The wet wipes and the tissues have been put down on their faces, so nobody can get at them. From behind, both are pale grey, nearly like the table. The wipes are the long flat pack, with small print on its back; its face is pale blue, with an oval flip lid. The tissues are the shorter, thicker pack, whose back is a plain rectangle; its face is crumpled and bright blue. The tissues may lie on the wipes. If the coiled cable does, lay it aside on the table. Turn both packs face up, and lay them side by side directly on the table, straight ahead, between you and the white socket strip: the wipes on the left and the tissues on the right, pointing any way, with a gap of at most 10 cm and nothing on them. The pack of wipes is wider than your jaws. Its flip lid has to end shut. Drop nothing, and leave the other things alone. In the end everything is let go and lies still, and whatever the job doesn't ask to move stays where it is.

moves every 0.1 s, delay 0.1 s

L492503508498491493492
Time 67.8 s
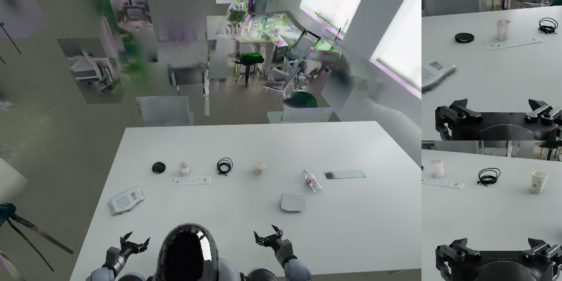C546 R567778349476557579595498531103e570734199 L406779341520558579597501475104e423746198

L484506516496482485492
L480507522497478481484e440476497
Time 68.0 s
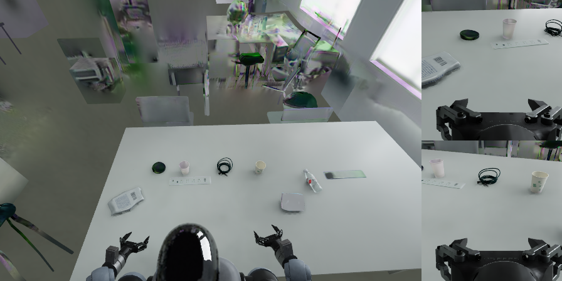C546 R567778349476557579595498531103e570734199 L403779343517558580599493484100e422746198

L479514518494478481488e434472499
L476517520493474478481e456494513
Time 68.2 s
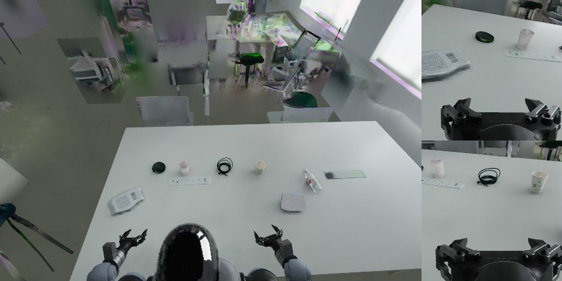C546 R567778349476557579595498531103e570734199 L399779348512557581598479500091e411743199

L473516524494471476486
L473513527497471476479
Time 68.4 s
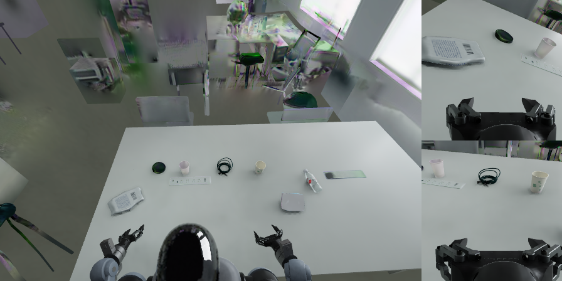C546 R567778349476557579595498531103e570734199 L393784353504561579588460527077e405746204

L473511528499470476485e519546540
L473511529500470475481e518541542
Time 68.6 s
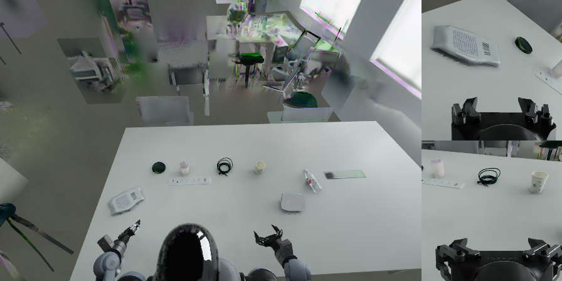C546 R567778349476557579595498531103e570734199 L387786359497562579571446545065e407754212

L473511529501470476487
L473511528502469476490
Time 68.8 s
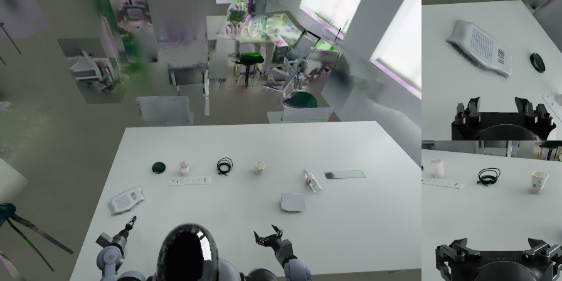C546 R567778349476557579595498531103e570734199 L383787363492562578555438556058e411761219

L475510528503470476495e509524543
L477509526504473479500e500515536
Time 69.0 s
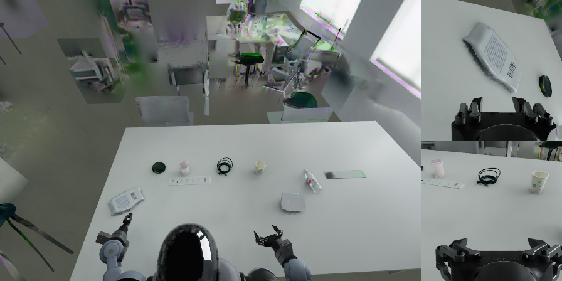C546 R567778349476557579595498531103e570734199 L376790370484563576522427565051e415768230

L478510522503476482500
L483510520504479483500
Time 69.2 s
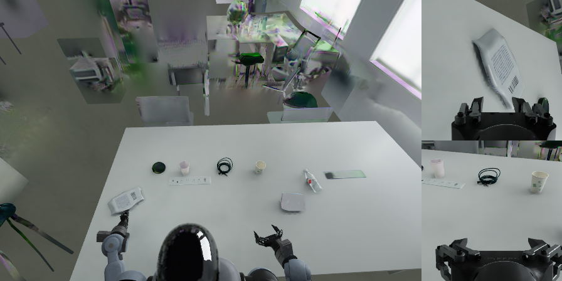C546 R567778349476557579595498531103e570734199 L372791374480564575506425566051e416771236

L484508520504480484500e502509530
L489506511502488491500e494502514
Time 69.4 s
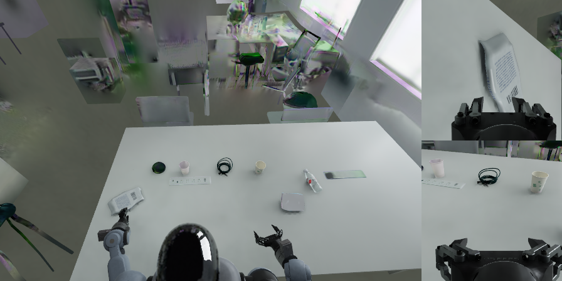C546 R567778349476557579595498531103e570734199 L369793378477564573487423563051e419773242

L497503504500497498500
hold
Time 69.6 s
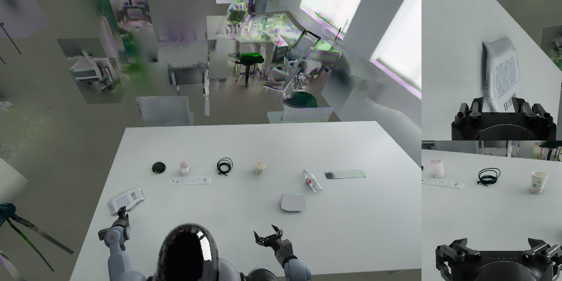C546 R567778349476557579595498531103e570734199 L367793380475564572479424561051e418774245

hold
hold
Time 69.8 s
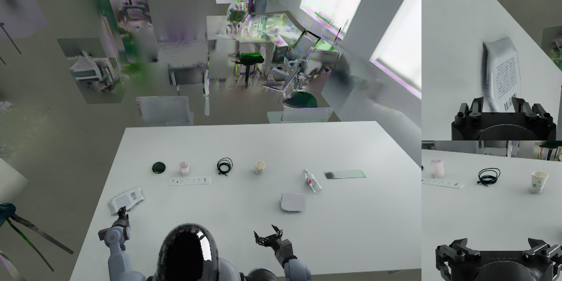C546 R567778349476557579595498531103e570734199 L367794380475565572479424561051e418774245

L496513510
L492526520
L491528524499499499500e484499514
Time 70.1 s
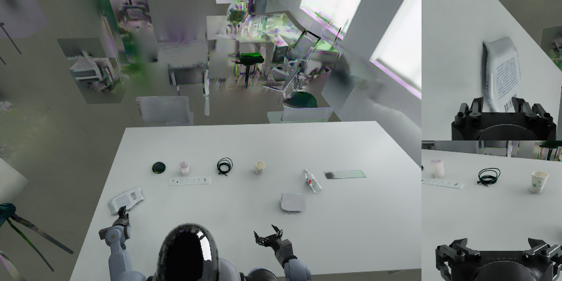C546 R567778349476557579595498531103e570734199 L366796382475564572479423561051e417774247

L491523523e480498514
L491512523
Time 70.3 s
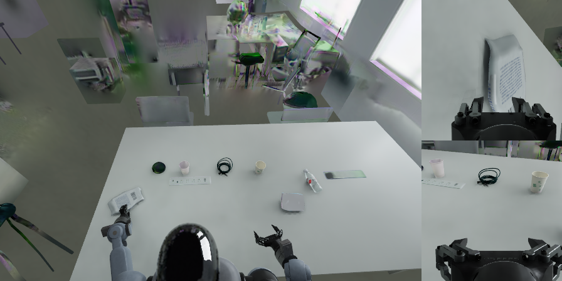C546 R567778349476557579595498531103e570734199 L364801387475565572478424561051e414774250

L492507522
L492502518501499500489
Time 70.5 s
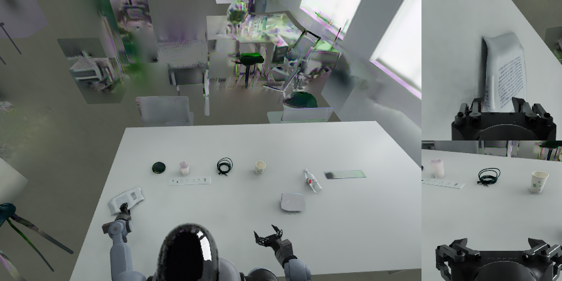C546 R567778349476557579595498531103e570734199 L363804393475565572478424561051e412774255

L493503513500499501489
L497501505500500500472e489497502
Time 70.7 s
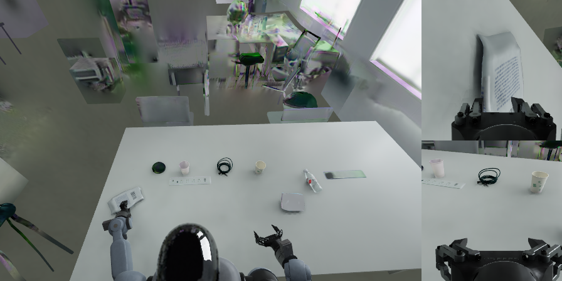C546 R567778349476557579595498531103e570734199 L362804395474565572478424561045e411774257

L500495501500500500478e488496497
L499487498500500501473
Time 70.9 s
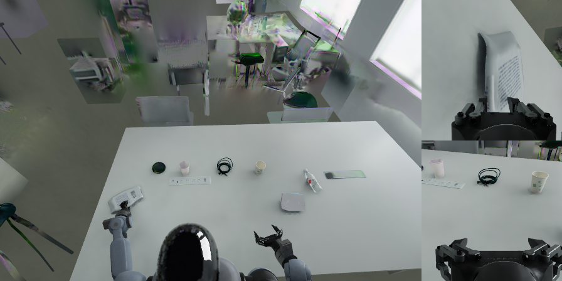C546 R567778349476557579595498531103e570734199 L361804396474565572477424561031e409773258

L502481499500501500482
L501469499500500500478
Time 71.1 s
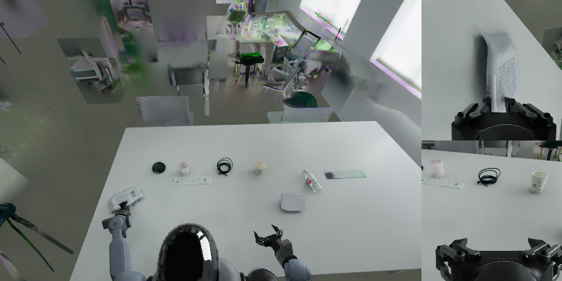C546 R567778349476557579595498531103e570734199 L361801396474565572478424561021e407773258

L500460500500500500482
L500449502501500500486
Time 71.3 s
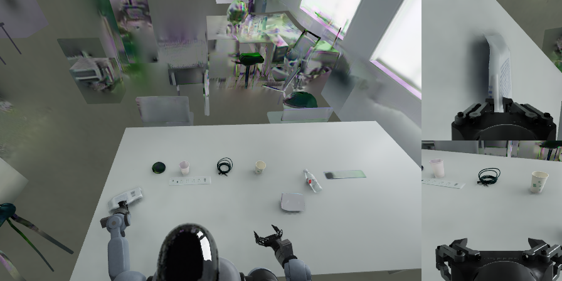C546 R567778349476557579595498531103e570734199 L361795395474565571477424561012e406772259

L499445501501500501492
L499461503
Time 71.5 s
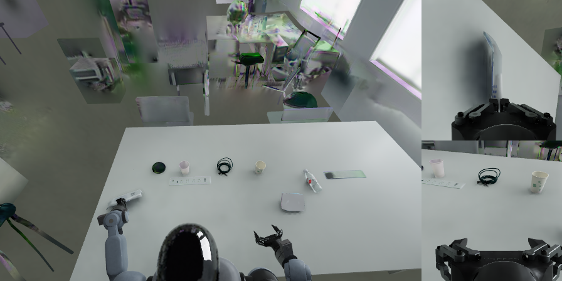C546 R567778349476557579595498531103e570734199 L361786395474566570477425562004e403772261

L499482502
hold
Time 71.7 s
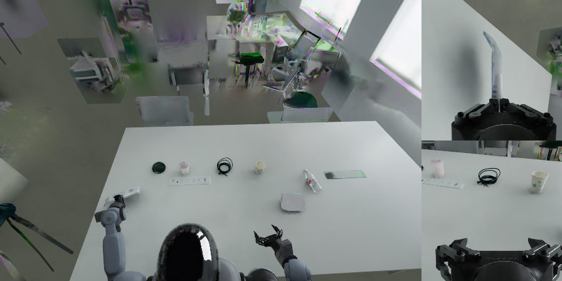C546 R567778349476557579595498531103e570734199 L361779396474565572478424561004e402771263

hold
hold
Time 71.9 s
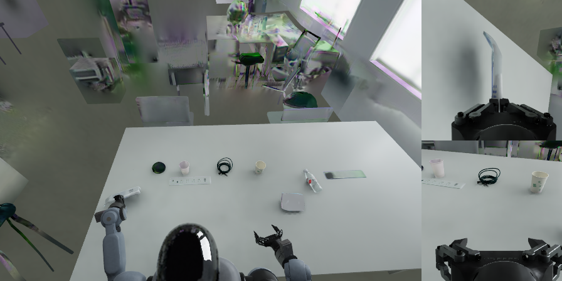C546 R567778349476557579595498531103e570734199 L361779396474565571478424561004e402771263

hold
hold
hold
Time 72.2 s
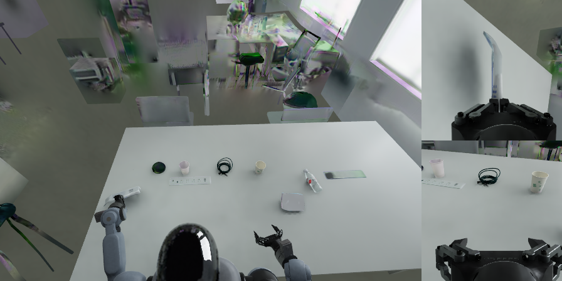C546 R567778349476557579595498531103e570734199 L361779396474565572478424561004e401771263

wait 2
L509498500500509509497
L518496501500518517497
L524497499499522521497
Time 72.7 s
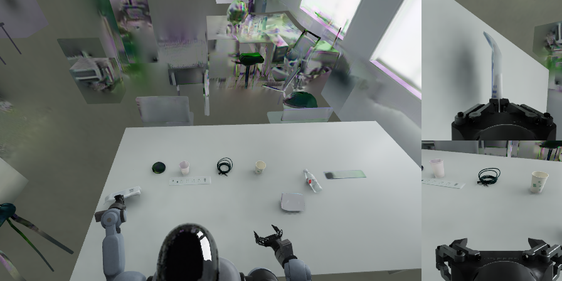C546 R567778349476557579595498531103e570734199 L365778396476561575495422562004e399769258

L523496499500522522497
L526496499500523524497
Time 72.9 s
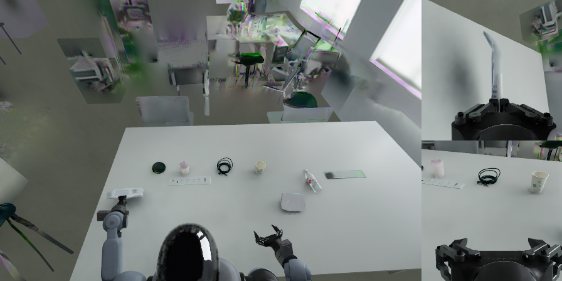C546 R567778349476557579595498531103e570734199 L368777396477558578512422562004e395767254

L528496499500524526497
L531496499501525529497
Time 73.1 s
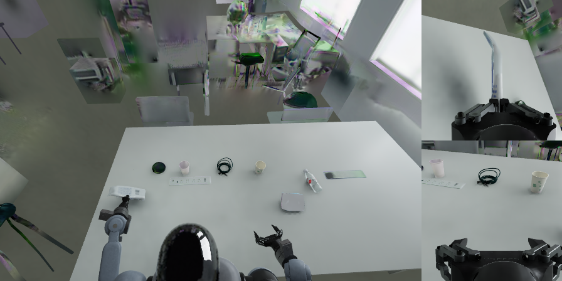C546 R567778349476557579595498531103e570734199 L373776396480554582536426557004e391764248

L532496498501526530497
L534499498500526530497
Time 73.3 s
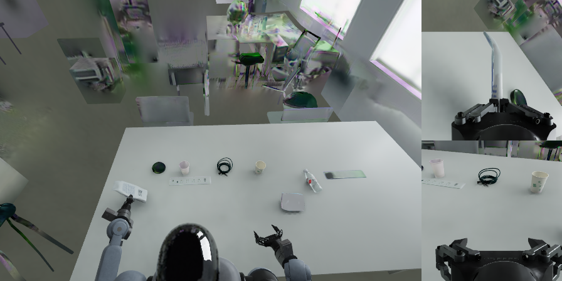C546 R567778349476557579595498531103e570734199 L378774396484548586561436547004e384758243

L532499498501525531497e473472488
L533503498502524531497e475472492
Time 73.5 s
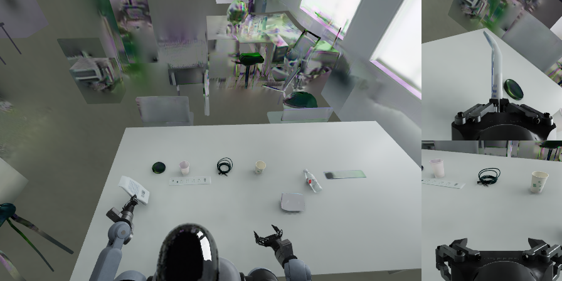C546 R567778349476557579595498531103e570734199 L385773396490544589581452533004e378752239

L533505498502524531497
L533507498502523532497
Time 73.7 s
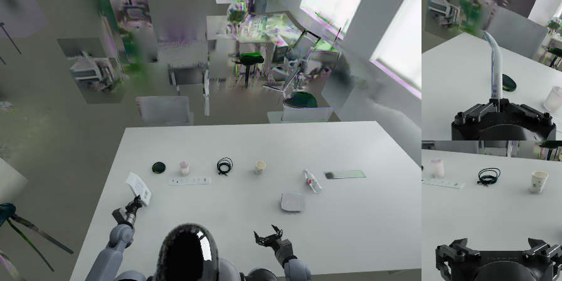C546 R567778349476557579595498531103e570734199 L391773396496540591595473517004e373745238

L532508498502523532497
L533511497502523532497
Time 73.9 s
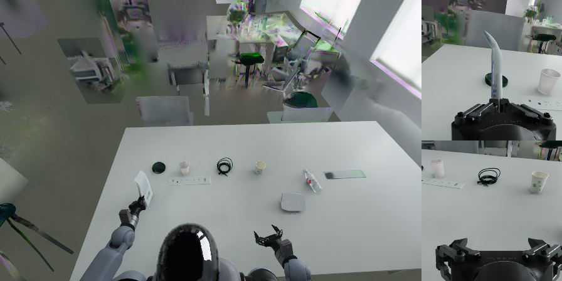C546 R567778349476557579595498531103e570734199 L400774395504537593600502495004e365736241

L530511498502522532497e480476517
L530512498502522532497e485481519
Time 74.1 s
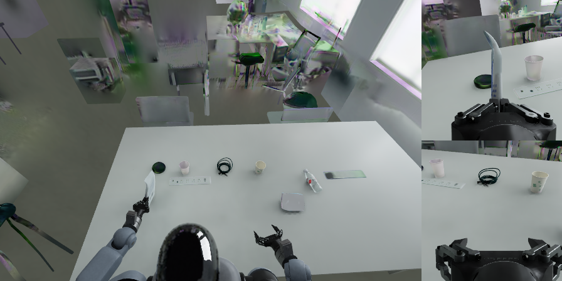C546 R567778349476557579595498531103e570734199 L405775395508537593596520483004e361732243

L529511499503522532497
L529512499503522532497
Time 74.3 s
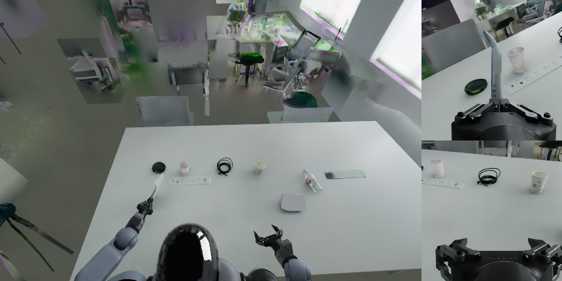C546 R567778349476557579595498531103e570734199 L411777394515537592585543469004e358728247

L529512500504522532498
L528510500504522532498
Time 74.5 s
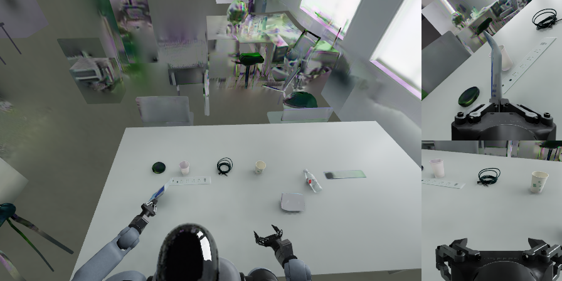C546 R567778349476557579595498531103e570734199 L418779394521538590566562458004e356725252

L527511500504522532498
L527509501505523531498
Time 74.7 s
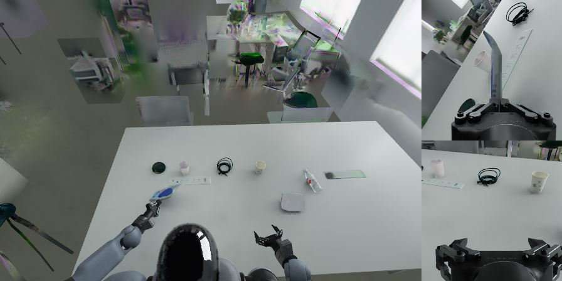C546 R567778349476557579595498531103e570734199 L424782393526541587541577451004e355723256

L527509501505522529498
L524508501505521526498
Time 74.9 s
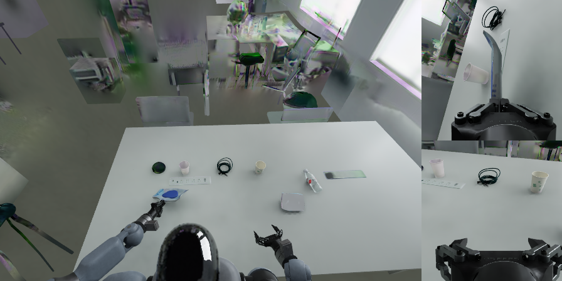C546 R567778349476557579595498531103e570734199 L430784393531544584514585450004e354723260

L523507501505520524498
L520508501505518522498e504510513
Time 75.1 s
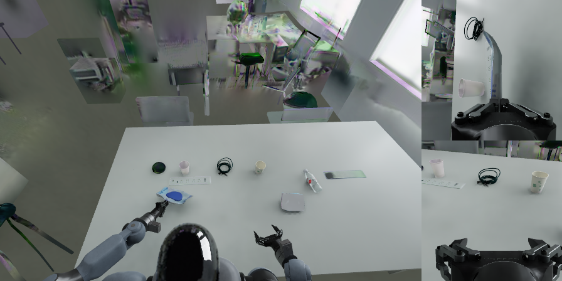C546 R567778349476557579595498531103e570734199 L435785393536547580490588453004e354723264

L520508501505517521498e505511512
L513516501503512514498
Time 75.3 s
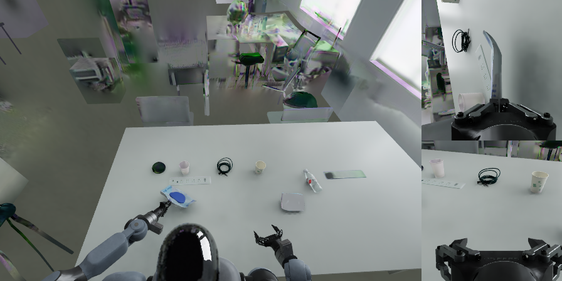C546 R567778349476557579595498531103e570734199 L441787392539551577465585461004e355726267

L507522502502507507498
L498528497501502503515
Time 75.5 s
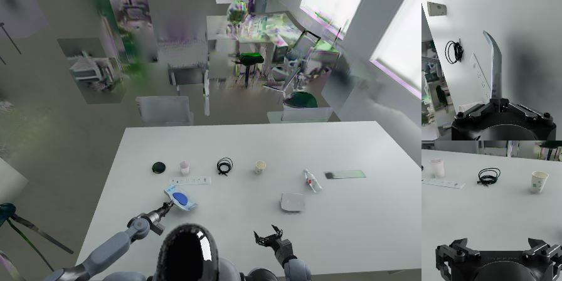C546 R567778349476557579595498531103e570734199 L442790392540552575459584464004e356727268

L494526493500500501515
L491526490499499501530
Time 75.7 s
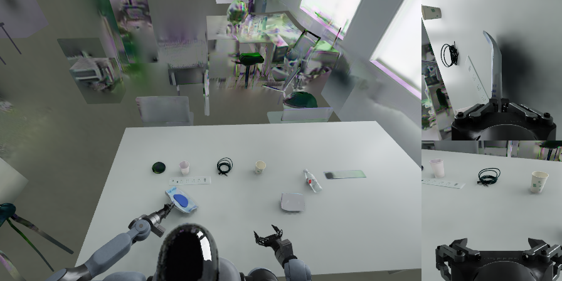C546 R567778349476557579595498531103e570734199 L442796391541552575457584465014e357729268

L490525489499500500522
L489519485499500500518
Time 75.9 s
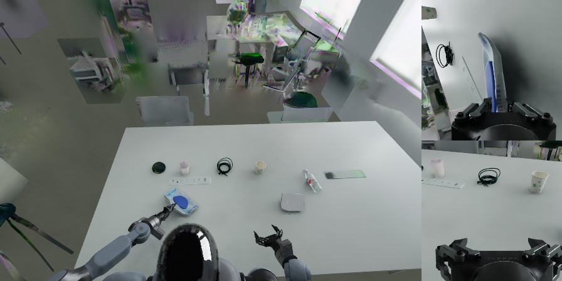C546 R567778349476557579595498531103e570734199 L441799390541552575458584465027e357728267

L486513482499499501509
L488505480500499501505
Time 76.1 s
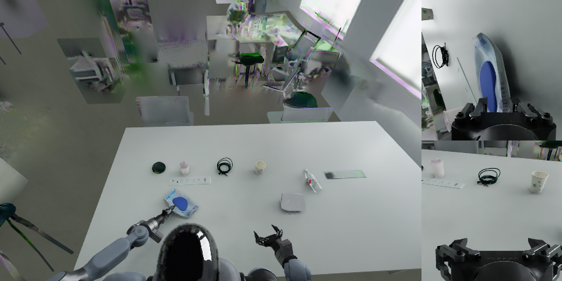C546 R567778349476557579595498531103e570734199 L438802387540552575457583465037e356727265

L490500477
L494500485
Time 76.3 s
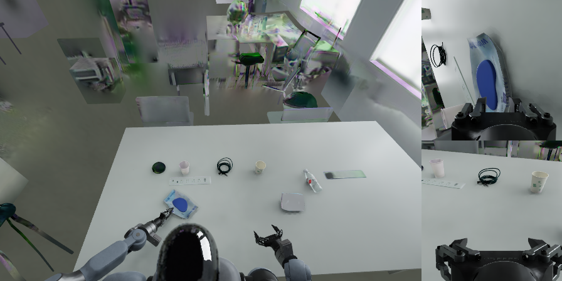C546 R567778349476557579595498531103e570734199 L436803382540552575457583465040e354723263

L498500495
hold
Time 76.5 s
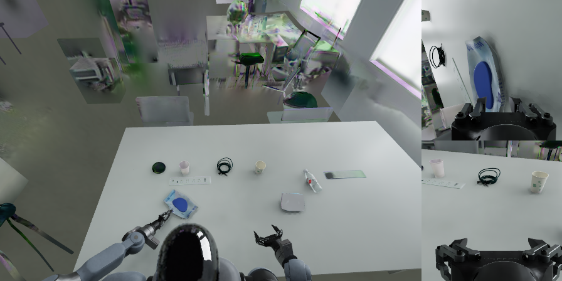C546 R567778349476557579595498531103e570734199 L435803380540553575457583465040e353720262

Le501504497
Le502504497
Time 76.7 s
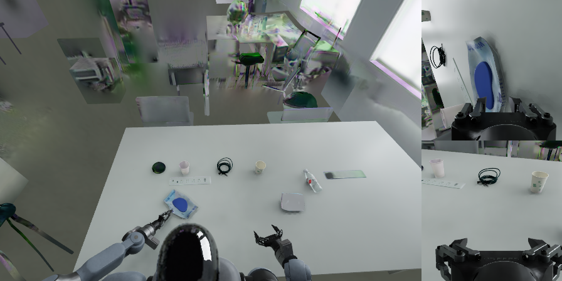C546 R567778349476557579595498531103e570734199 L435803380540552575457583465040e353721262

hold
hold
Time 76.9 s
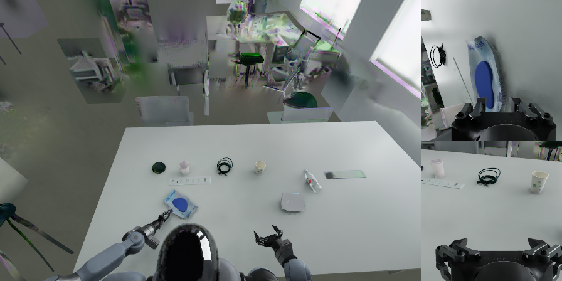C546 R567778349476557579595498531103e570734199 L435803380540552575457583465040e353721261

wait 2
R517502510502508499500 L496485493
R534503520504516498500 L492469484
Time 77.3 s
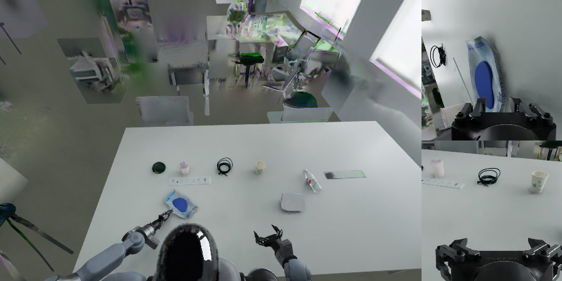C546 R568778349477556579596498529103e569735199 L434802379540553575457583464040e353719261

R541505525505520498495e493520511 L486461477499497495517
R542504526506520498500e499519514 L484464471496493491517
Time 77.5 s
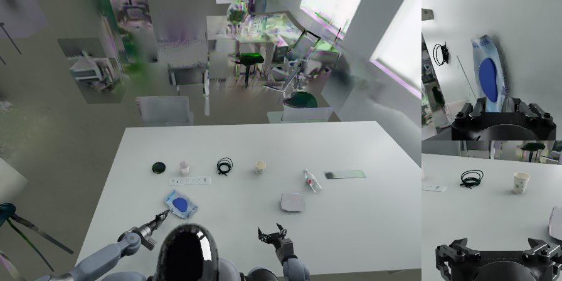C546 R577779354489554583599495516103e567739201 L431795376539552576459584463042e350709260

R546505529506521498494 L476470466493489488540
R552505533507524498500 L474471463492487484533
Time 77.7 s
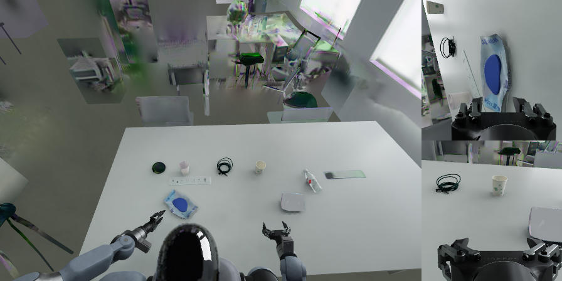C546 R586779359503551586600493500099e566743205 L426788370538552577469585458059e348693261

R554504536507526497495e494540540 L470475460492486484539
R554504536507526498500e501537547 L470476460492486484524
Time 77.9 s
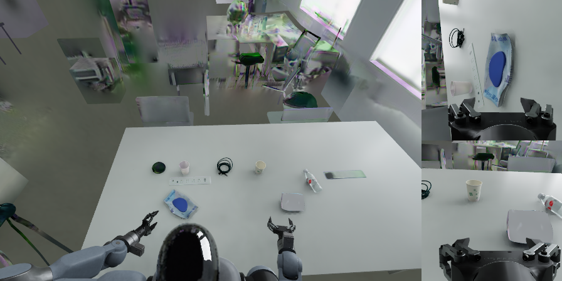C546 R598780366521546586598491481097e563752212 L420782363536552578484585450084e350674264

R553502537506525498494 L475479466493488486514
R554502538505527498500 L479481473494490489500e521453509
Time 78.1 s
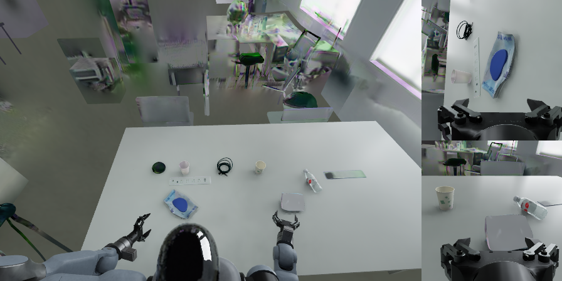C546 R610780372538541583592490463094e563760222 L414777356534552578499583445101e354659267

R553501539505528498494e494535577 L489490485497494494500e513474507
R552500539504528499500e500526583 L497498494
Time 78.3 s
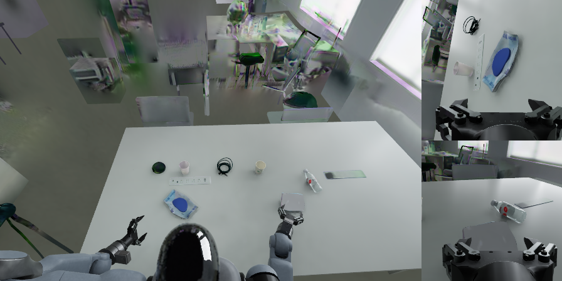C546 R622780379555537575582490444090e560768236 L410773351533552579508581442103e357651268

R553499538501530500493 L501501498
R553498539500533501495
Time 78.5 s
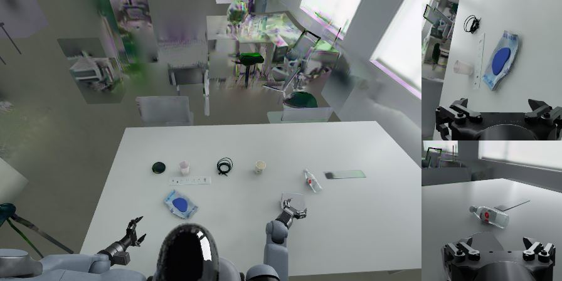C546 R634780386571535562568490428087e560773254 L409773351533552579509581442103e358650269

R544500537497535504493e490493621
R539503533494537507495e496471627
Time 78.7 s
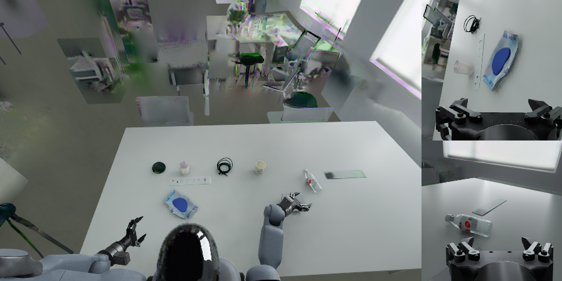C546 R644779392583536542548490413083e557774277 L409773350533553579509581442103e358650269

R521506527489535512495
R505514520486533518500
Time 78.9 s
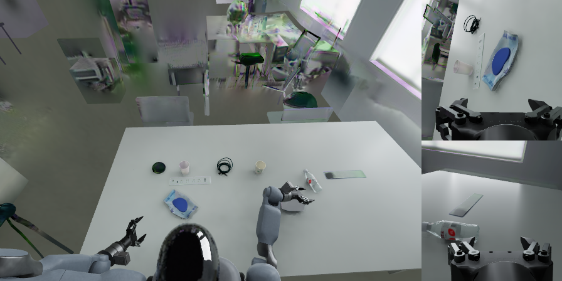C546 R652778397589542516523488404080e556767302 L410773350533553579509581442103e358650269

R474519519485525522500
R454520517485519524500
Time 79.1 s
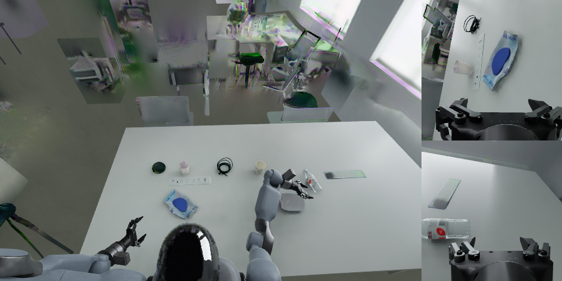C546 R651780400584554492503480402078e553754325 L410773350533553579509581442103e358650269

R443515516488512521500
R439508515492507518500
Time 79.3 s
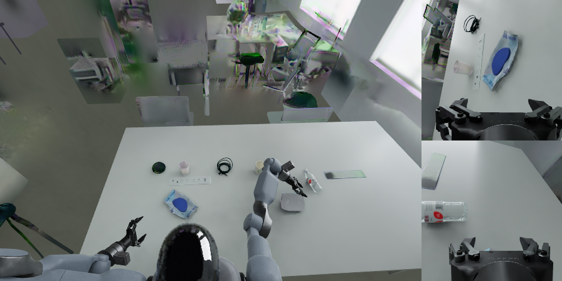C546 R643782402573564476493471405078e549739339 L410773350533553579509581442103e358650269

R439507510496504516500
R444503507498504513500
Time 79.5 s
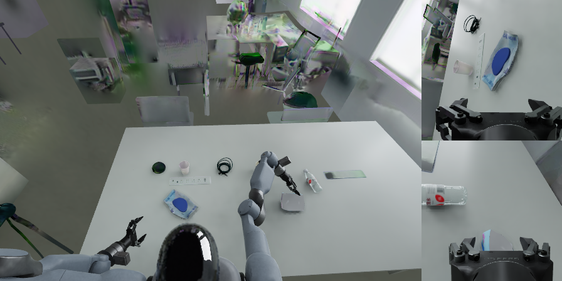C546 R632783404565569469492465407078e543725348 L410773350533553579509581442103e358650269

R468501502499503507500
R484504505501500505500
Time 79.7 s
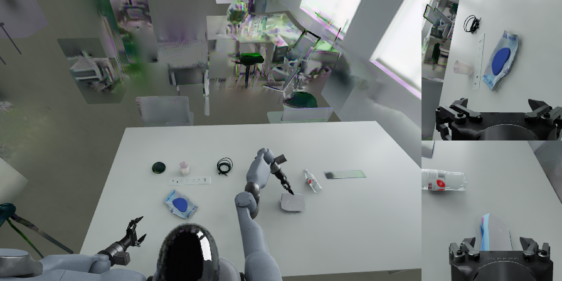C546 R623783405560573466492463407078e539717351 L410773350533553579509581442103e358650269

R498502500
hold
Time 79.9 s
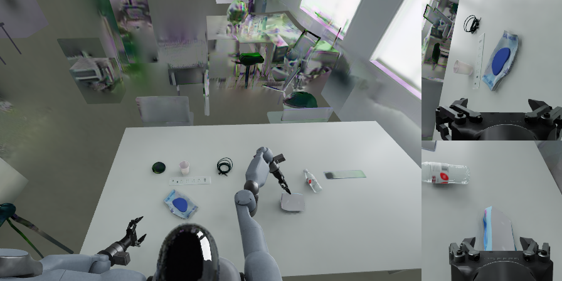C546 R621783405558574466493463407078e538715352 L410773350533553579509581442103e358650269

hold
hold
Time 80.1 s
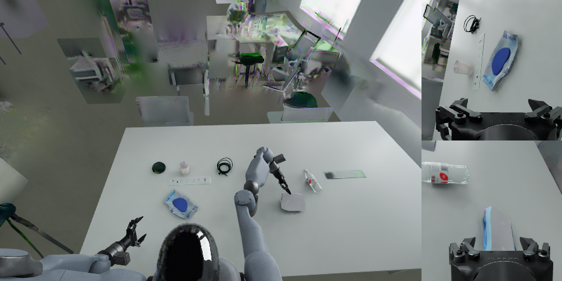C546 R621783405558574466493463407078e538715352 L410773350533553579509581442103e358650269

hold
R511515496
R523528491
R530535484
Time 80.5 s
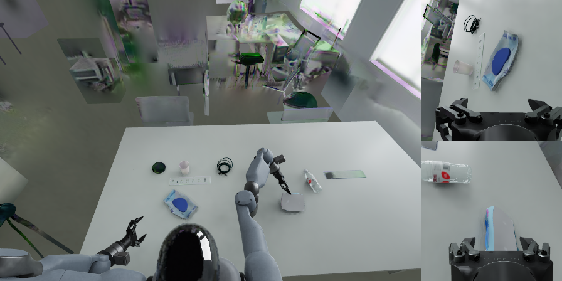C546 R624787405558574467494464407078e539716351 L410773350533553579509581442103e358650269

R528533485500500500500
R522527488e512510496
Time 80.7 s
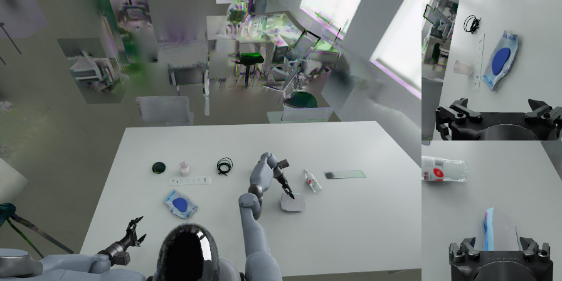C546 R630794402558574467494464407078e543720350 L410773350533553579509581442103e358650269

R519521489
R509512495501500501460
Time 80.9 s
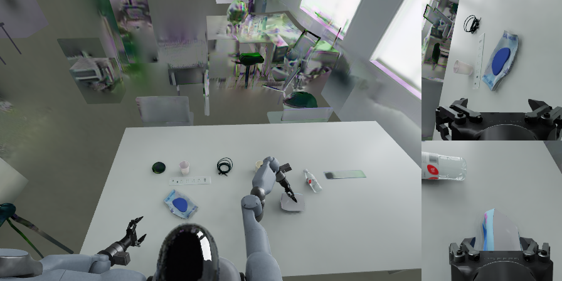C546 R634799399558574467494463407078e546722349 L410773350533553579509581442103e358650269

R503504498500500500460
R500500500500500500460
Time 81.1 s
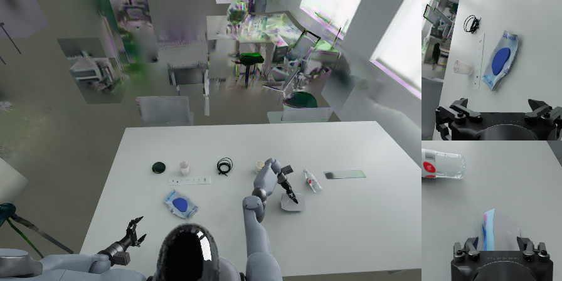C546 R636801398558575467494464407049e547723349 L410773350533553579509581442103e358650269

R500500500500500500460
R501499500500500500460
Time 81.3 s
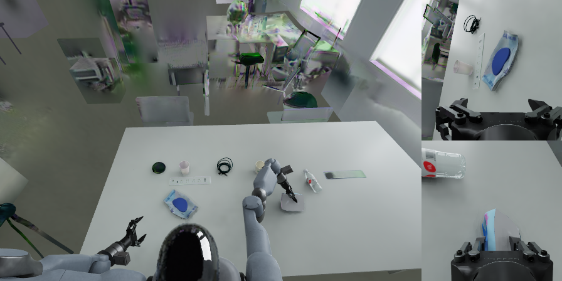C546 R635801398558574467494464407041e547723349 L410773350533553579509581442103e358650269

R500499500500500500460
R500500500500500500460
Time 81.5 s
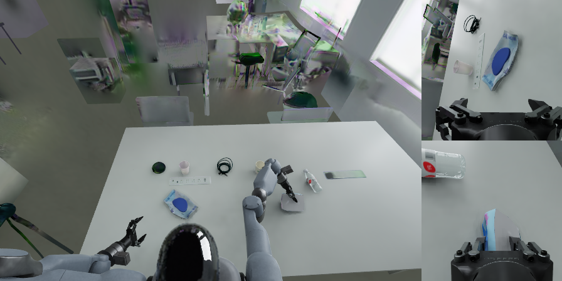C546 R635801398558575467494464407041e547723349 L410773350533553579509581442103e358650269

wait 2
R500477500
R500455500
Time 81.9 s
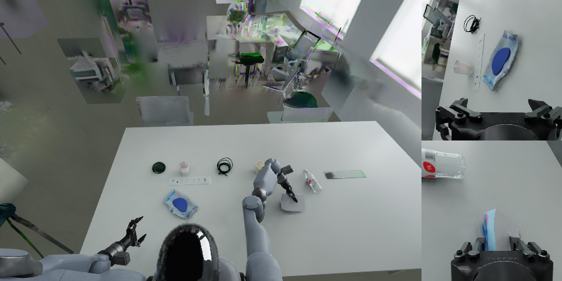C546 R635800398558575467495463407041e546722349 L410773350533553579509581442103e358650269

R502463501
R504485498
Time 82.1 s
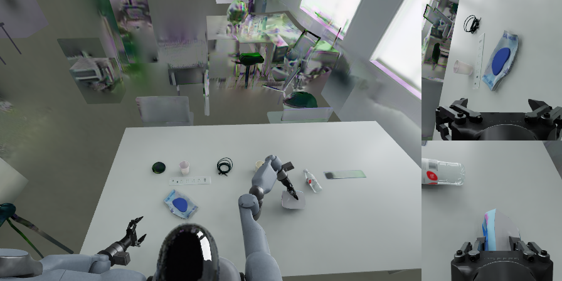C546 R635792399558575468495464407041e542720350 L410773350533553579509581442103e358650269

R501500497
R500500498
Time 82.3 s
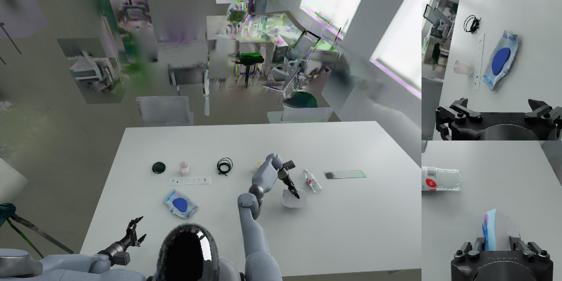C546 R635790399558575468494464407041e541719350 L410773350533553579509581442103e358650269

R500500498
hold
hold
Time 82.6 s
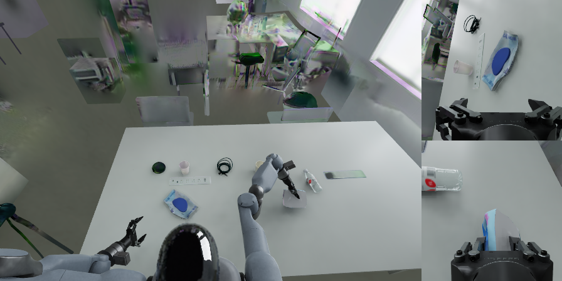C546 R635790399558575468494464407040e541719350 L410773350533553579509581442103e358650269

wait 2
R498494518512496497490
R495487537525492494490
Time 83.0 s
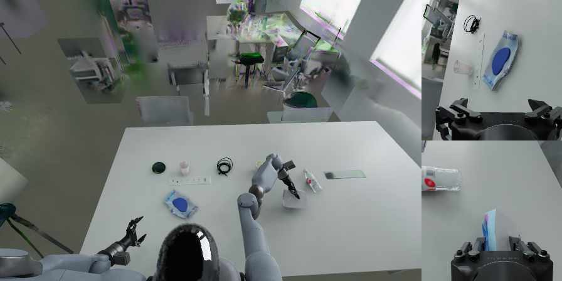C546 R635790400559575471495467406040e539720350 L410773350533553579509581442103e358650269

R486479540532488494490
R487470541537482492490e511609425
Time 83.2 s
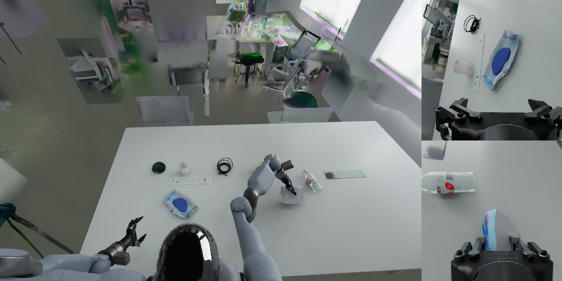C546 R633790406560578484498481402040e534728346 L410773350533553579509581442103e358650269

R459463549543473496490e511605412
R434458550546468500490e509590407
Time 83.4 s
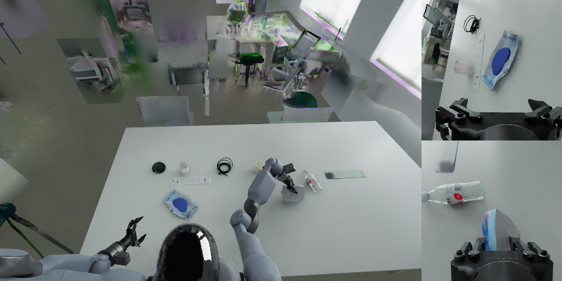C546 R633787410563578503504500400040e536744335 L410773350533553579509581442103e358650269

R418459536541470504490e507569414
R421464514531477507490e506545430
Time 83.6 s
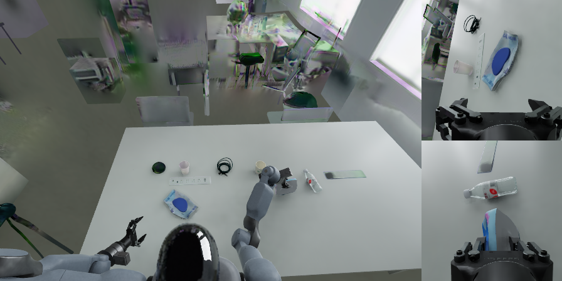C546 R620782421557573538524529407040e537759320 L410773350533553579509581442103e358650269

R433475502521485510490
R438484498517489511490
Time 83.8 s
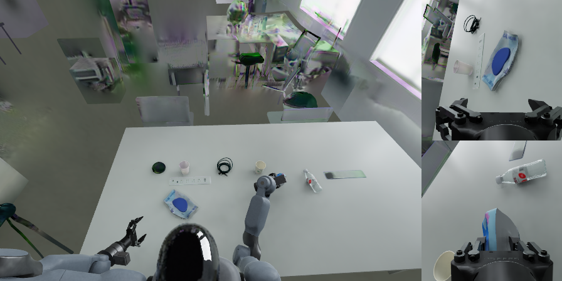C546 R603776423545567559534548419039e537768306 L410773350533553579509581442103e358650269

R433491497515490512490e507516458
R432496494512490512490e509514458
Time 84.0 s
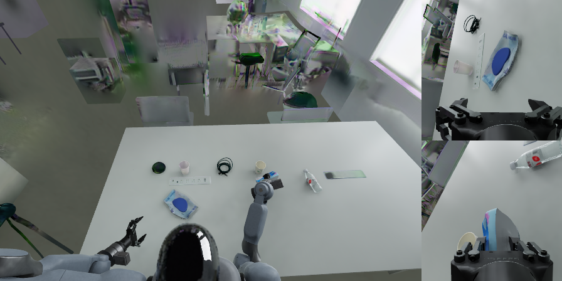C546 R590774423534563570535561428039e537771298 L410773350533553579509581442103e358650269

R434497493511490512490
R434499492511491513490
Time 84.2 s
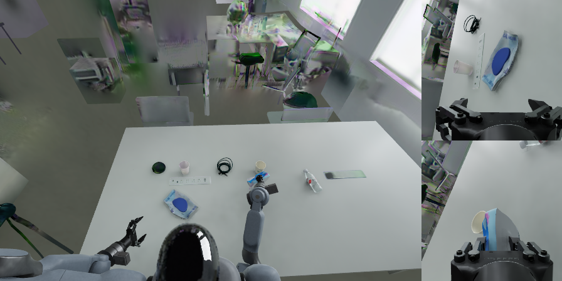C546 R576773423523560577533569436039e538774290 L410773350533553579509581442103e358650269

R433504490510491514490e507507459
R433507489509491513490e510505459
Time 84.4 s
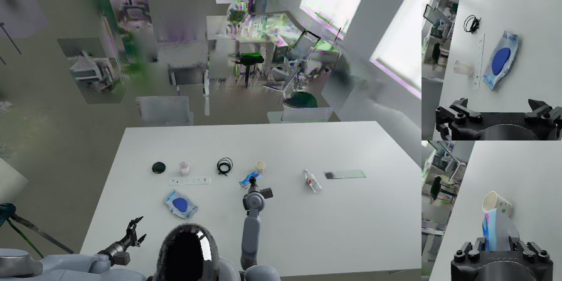C546 R562774421512555583530577444039e538776282 L410773350533553579509581442103e358650269

R435510487508491512490
R433511487508491513490
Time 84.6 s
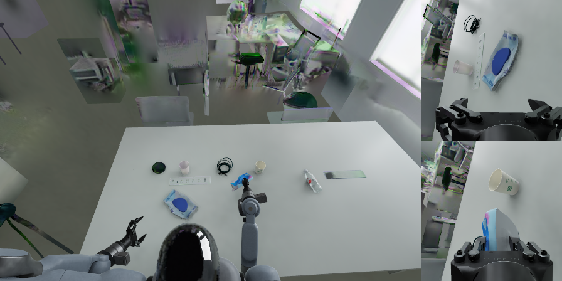C546 R548775419502550587526583451039e539777274 L410773350533553579509581442103e358650269

R433513486507492514490e507500465
R434516485506492514490e510499468
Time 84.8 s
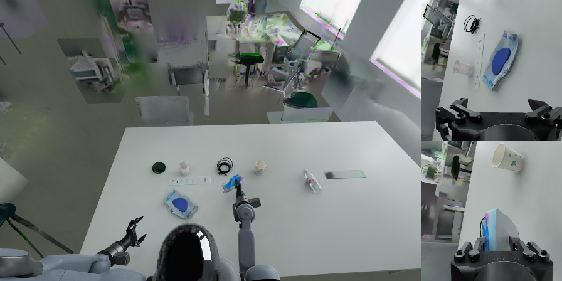C546 R534777417492544589520589458039e538777266 L410773350533553579509581442103e358650269

R439518485506492512490
R443519486505493511490
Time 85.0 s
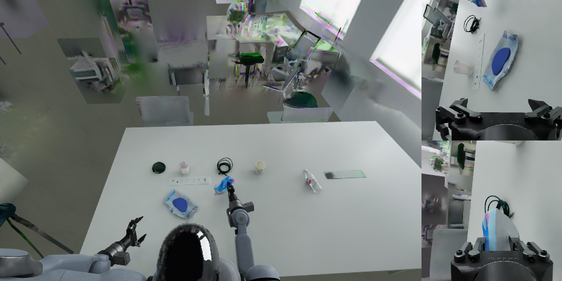C546 R521779414483538591513592464039e540776260 L410773350533553579509581442103e358650269

R451520488503495510490e508498485
R458521490502495509490e515499491
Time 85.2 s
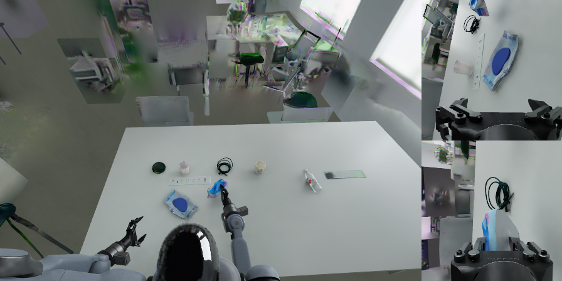C546 R510783412476533591507594468039e539776256 L410773350533553579509581442103e358650269

R478527493501497504490
R493531495
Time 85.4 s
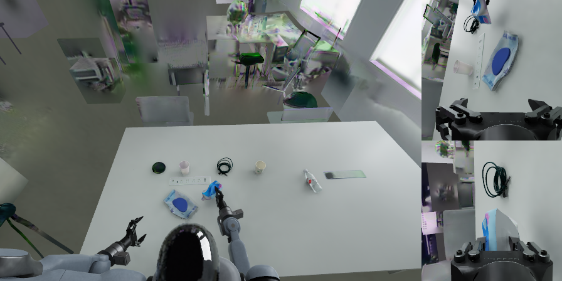C546 R503787410472530591503595469039e542776254 L410773350533553579509581442103e358650269

R506526489495500499514e526498497
R511518483492500498500e537497498
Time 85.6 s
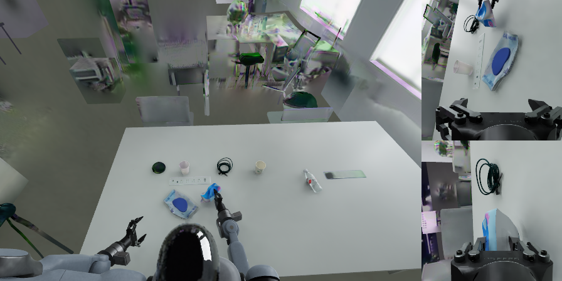C546 R502793409471531591503595468039e544775253 L410773350533553579509581442103e358650269

R514511481491499496523
R512509480491499497514
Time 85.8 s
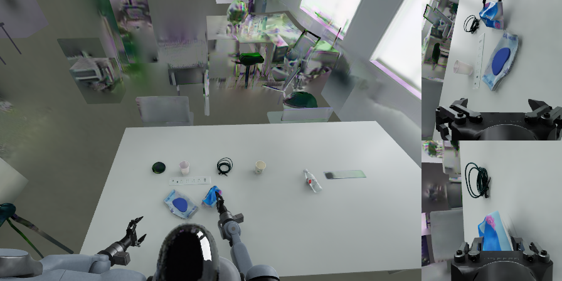C546 R505797405472538588505592461051e550775252 L410773350533553579509581442103e358650269

R514508481491500497517e530494499
R515509481491500496511e536493503
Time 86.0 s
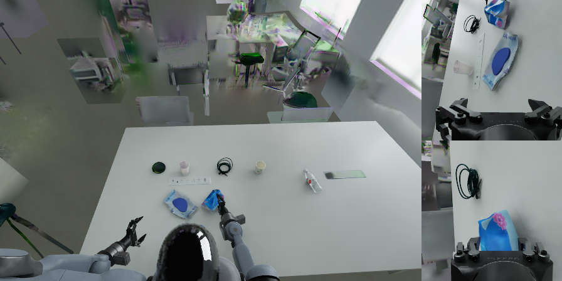C546 R507799401473545585506589455062e554774251 L410773350533553579509581442103e358650269

R512502480494499497509
R508495478
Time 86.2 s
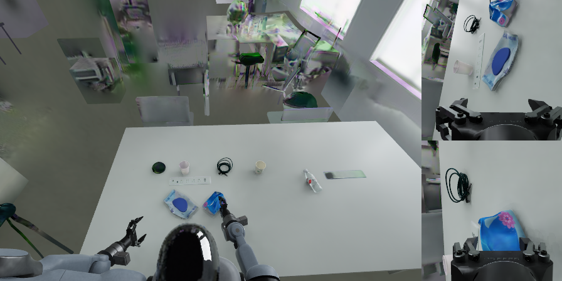C546 R510801397474551582509586449070e561772251 L410773350533553579509581442103e358650269

R505497485
R502499495e511496499
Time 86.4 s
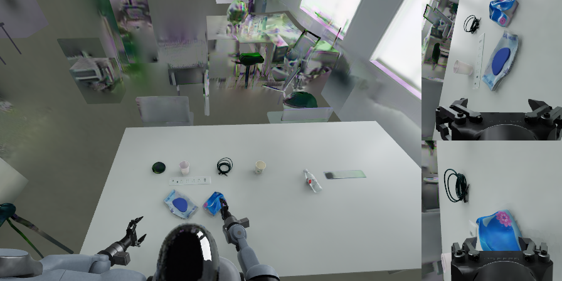C546 R512800393474552581509585448072e563771248 L410773350533553579509581442103e358650269

R501499501e510498504
hold
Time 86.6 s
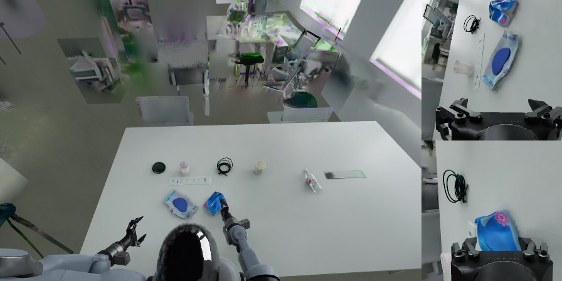C546 R512800392474552581509585448073e565771247 L410773350533553579509581442103e358650269

hold
hold
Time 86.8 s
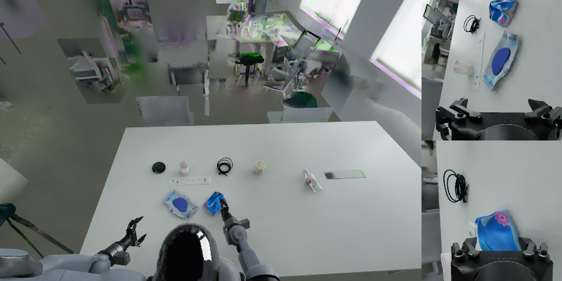C546 R512800392474552581509585448073e566770248 L410773350533553579509581442103e358650269

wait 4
R503484492
R505468483
R510461473502496496508
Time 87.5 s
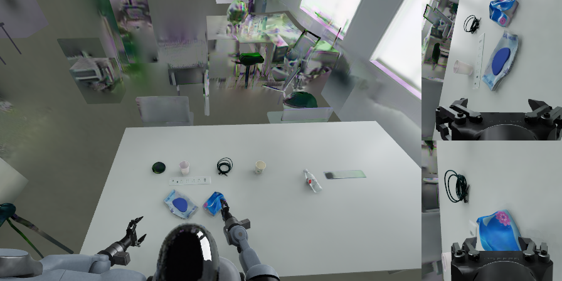C546 R513797390474552581509585448073e567770247 L410773350533553579509581442103e358650269

R513465467503491492508
R518471459505486487520
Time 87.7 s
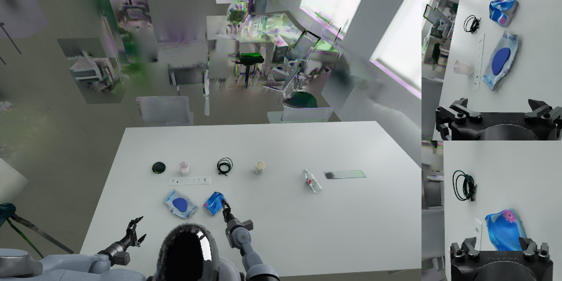C546 R515789384473552581515585450077e572766243 L410773350533553579509581442103e358650269

R519473454506482485516
R520475452507481484519
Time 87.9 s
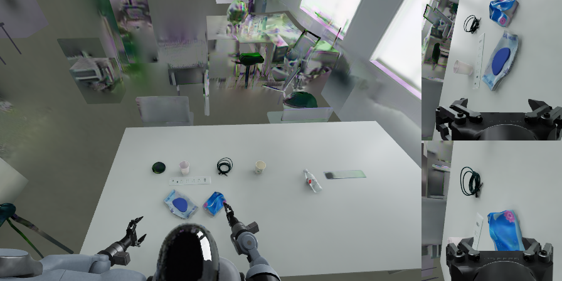C546 R519784376469552579528585455088e582759237 L410773350533553579509581442103e358650269

R521474453508482484511
R517480458506484486507
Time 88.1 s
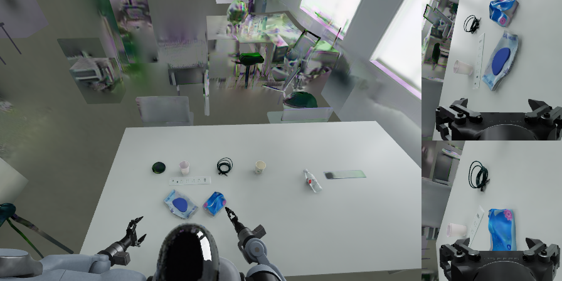C546 R523779367464552578543583465099e593747229 L410773350533553579509581442103e358650269

R514484464505486488500
R508491480503493493500
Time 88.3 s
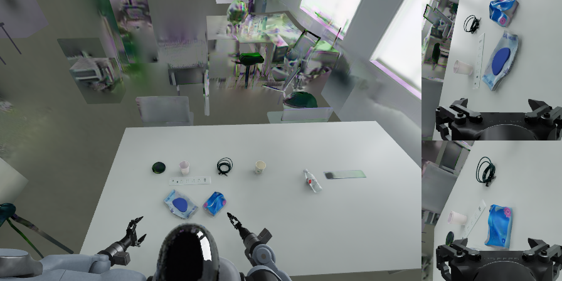C546 R526775359460552576554580474103e600734223 L410773350533553579509581442103e358650269

R503498493
hold
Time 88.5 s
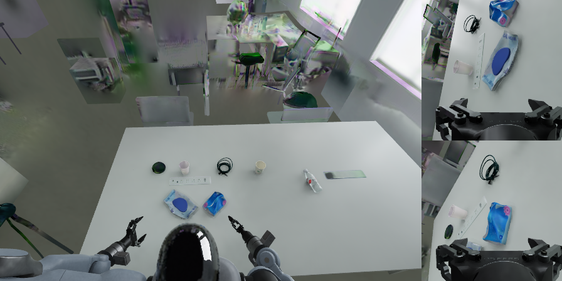C546 R527774355459552575558578477103e601728220 L410773350533553579509581442103e358650269

hold
hold
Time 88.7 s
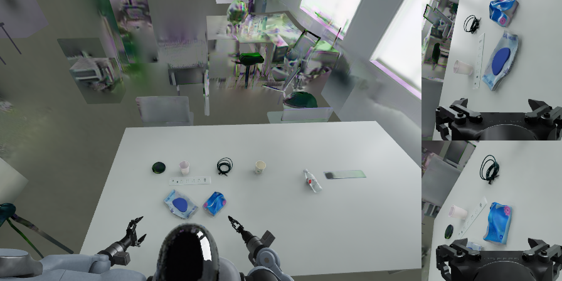C546 R527773355459552575558578477103e601728220 L410773350533553579509581442103e358650269

hold
hold
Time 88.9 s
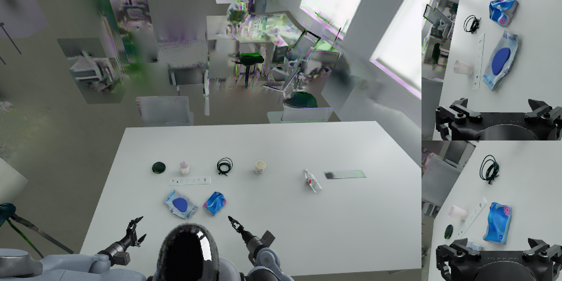C546 R527774355459552575558578477103e601728220 L410773350533553579509581442103e358650269

hold
hold
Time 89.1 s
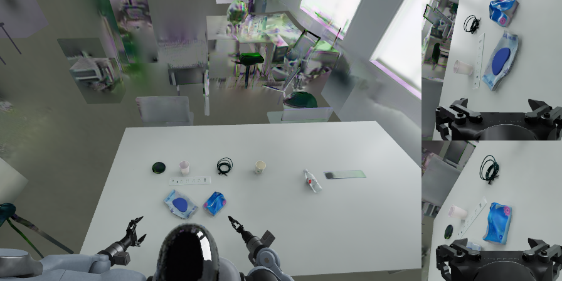C546 R527773355460552575559578477103e601728220 L410773350533553579509581442103e358650269

hold
hold
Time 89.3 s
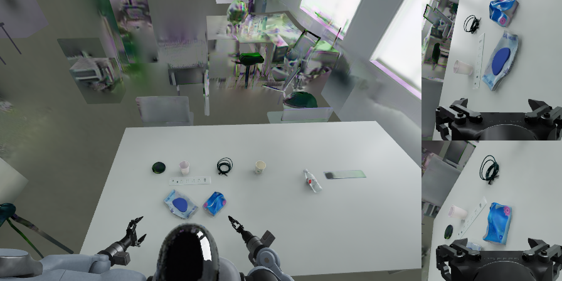C546 R527773355460552575559578477103e601728220 L410773350533553579509581442103e358650269

hold
hold
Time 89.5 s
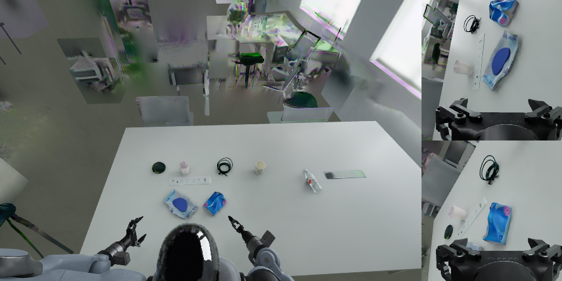C546 R527773355460552575559578477103e601728220 L410773350533553579509581442103e358650269

hold
hold
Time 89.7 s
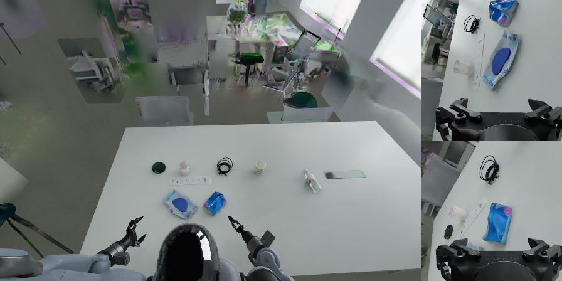C546 R527773355460552575559578477103e601728220 L410773350533553579509581442103e358650269

done
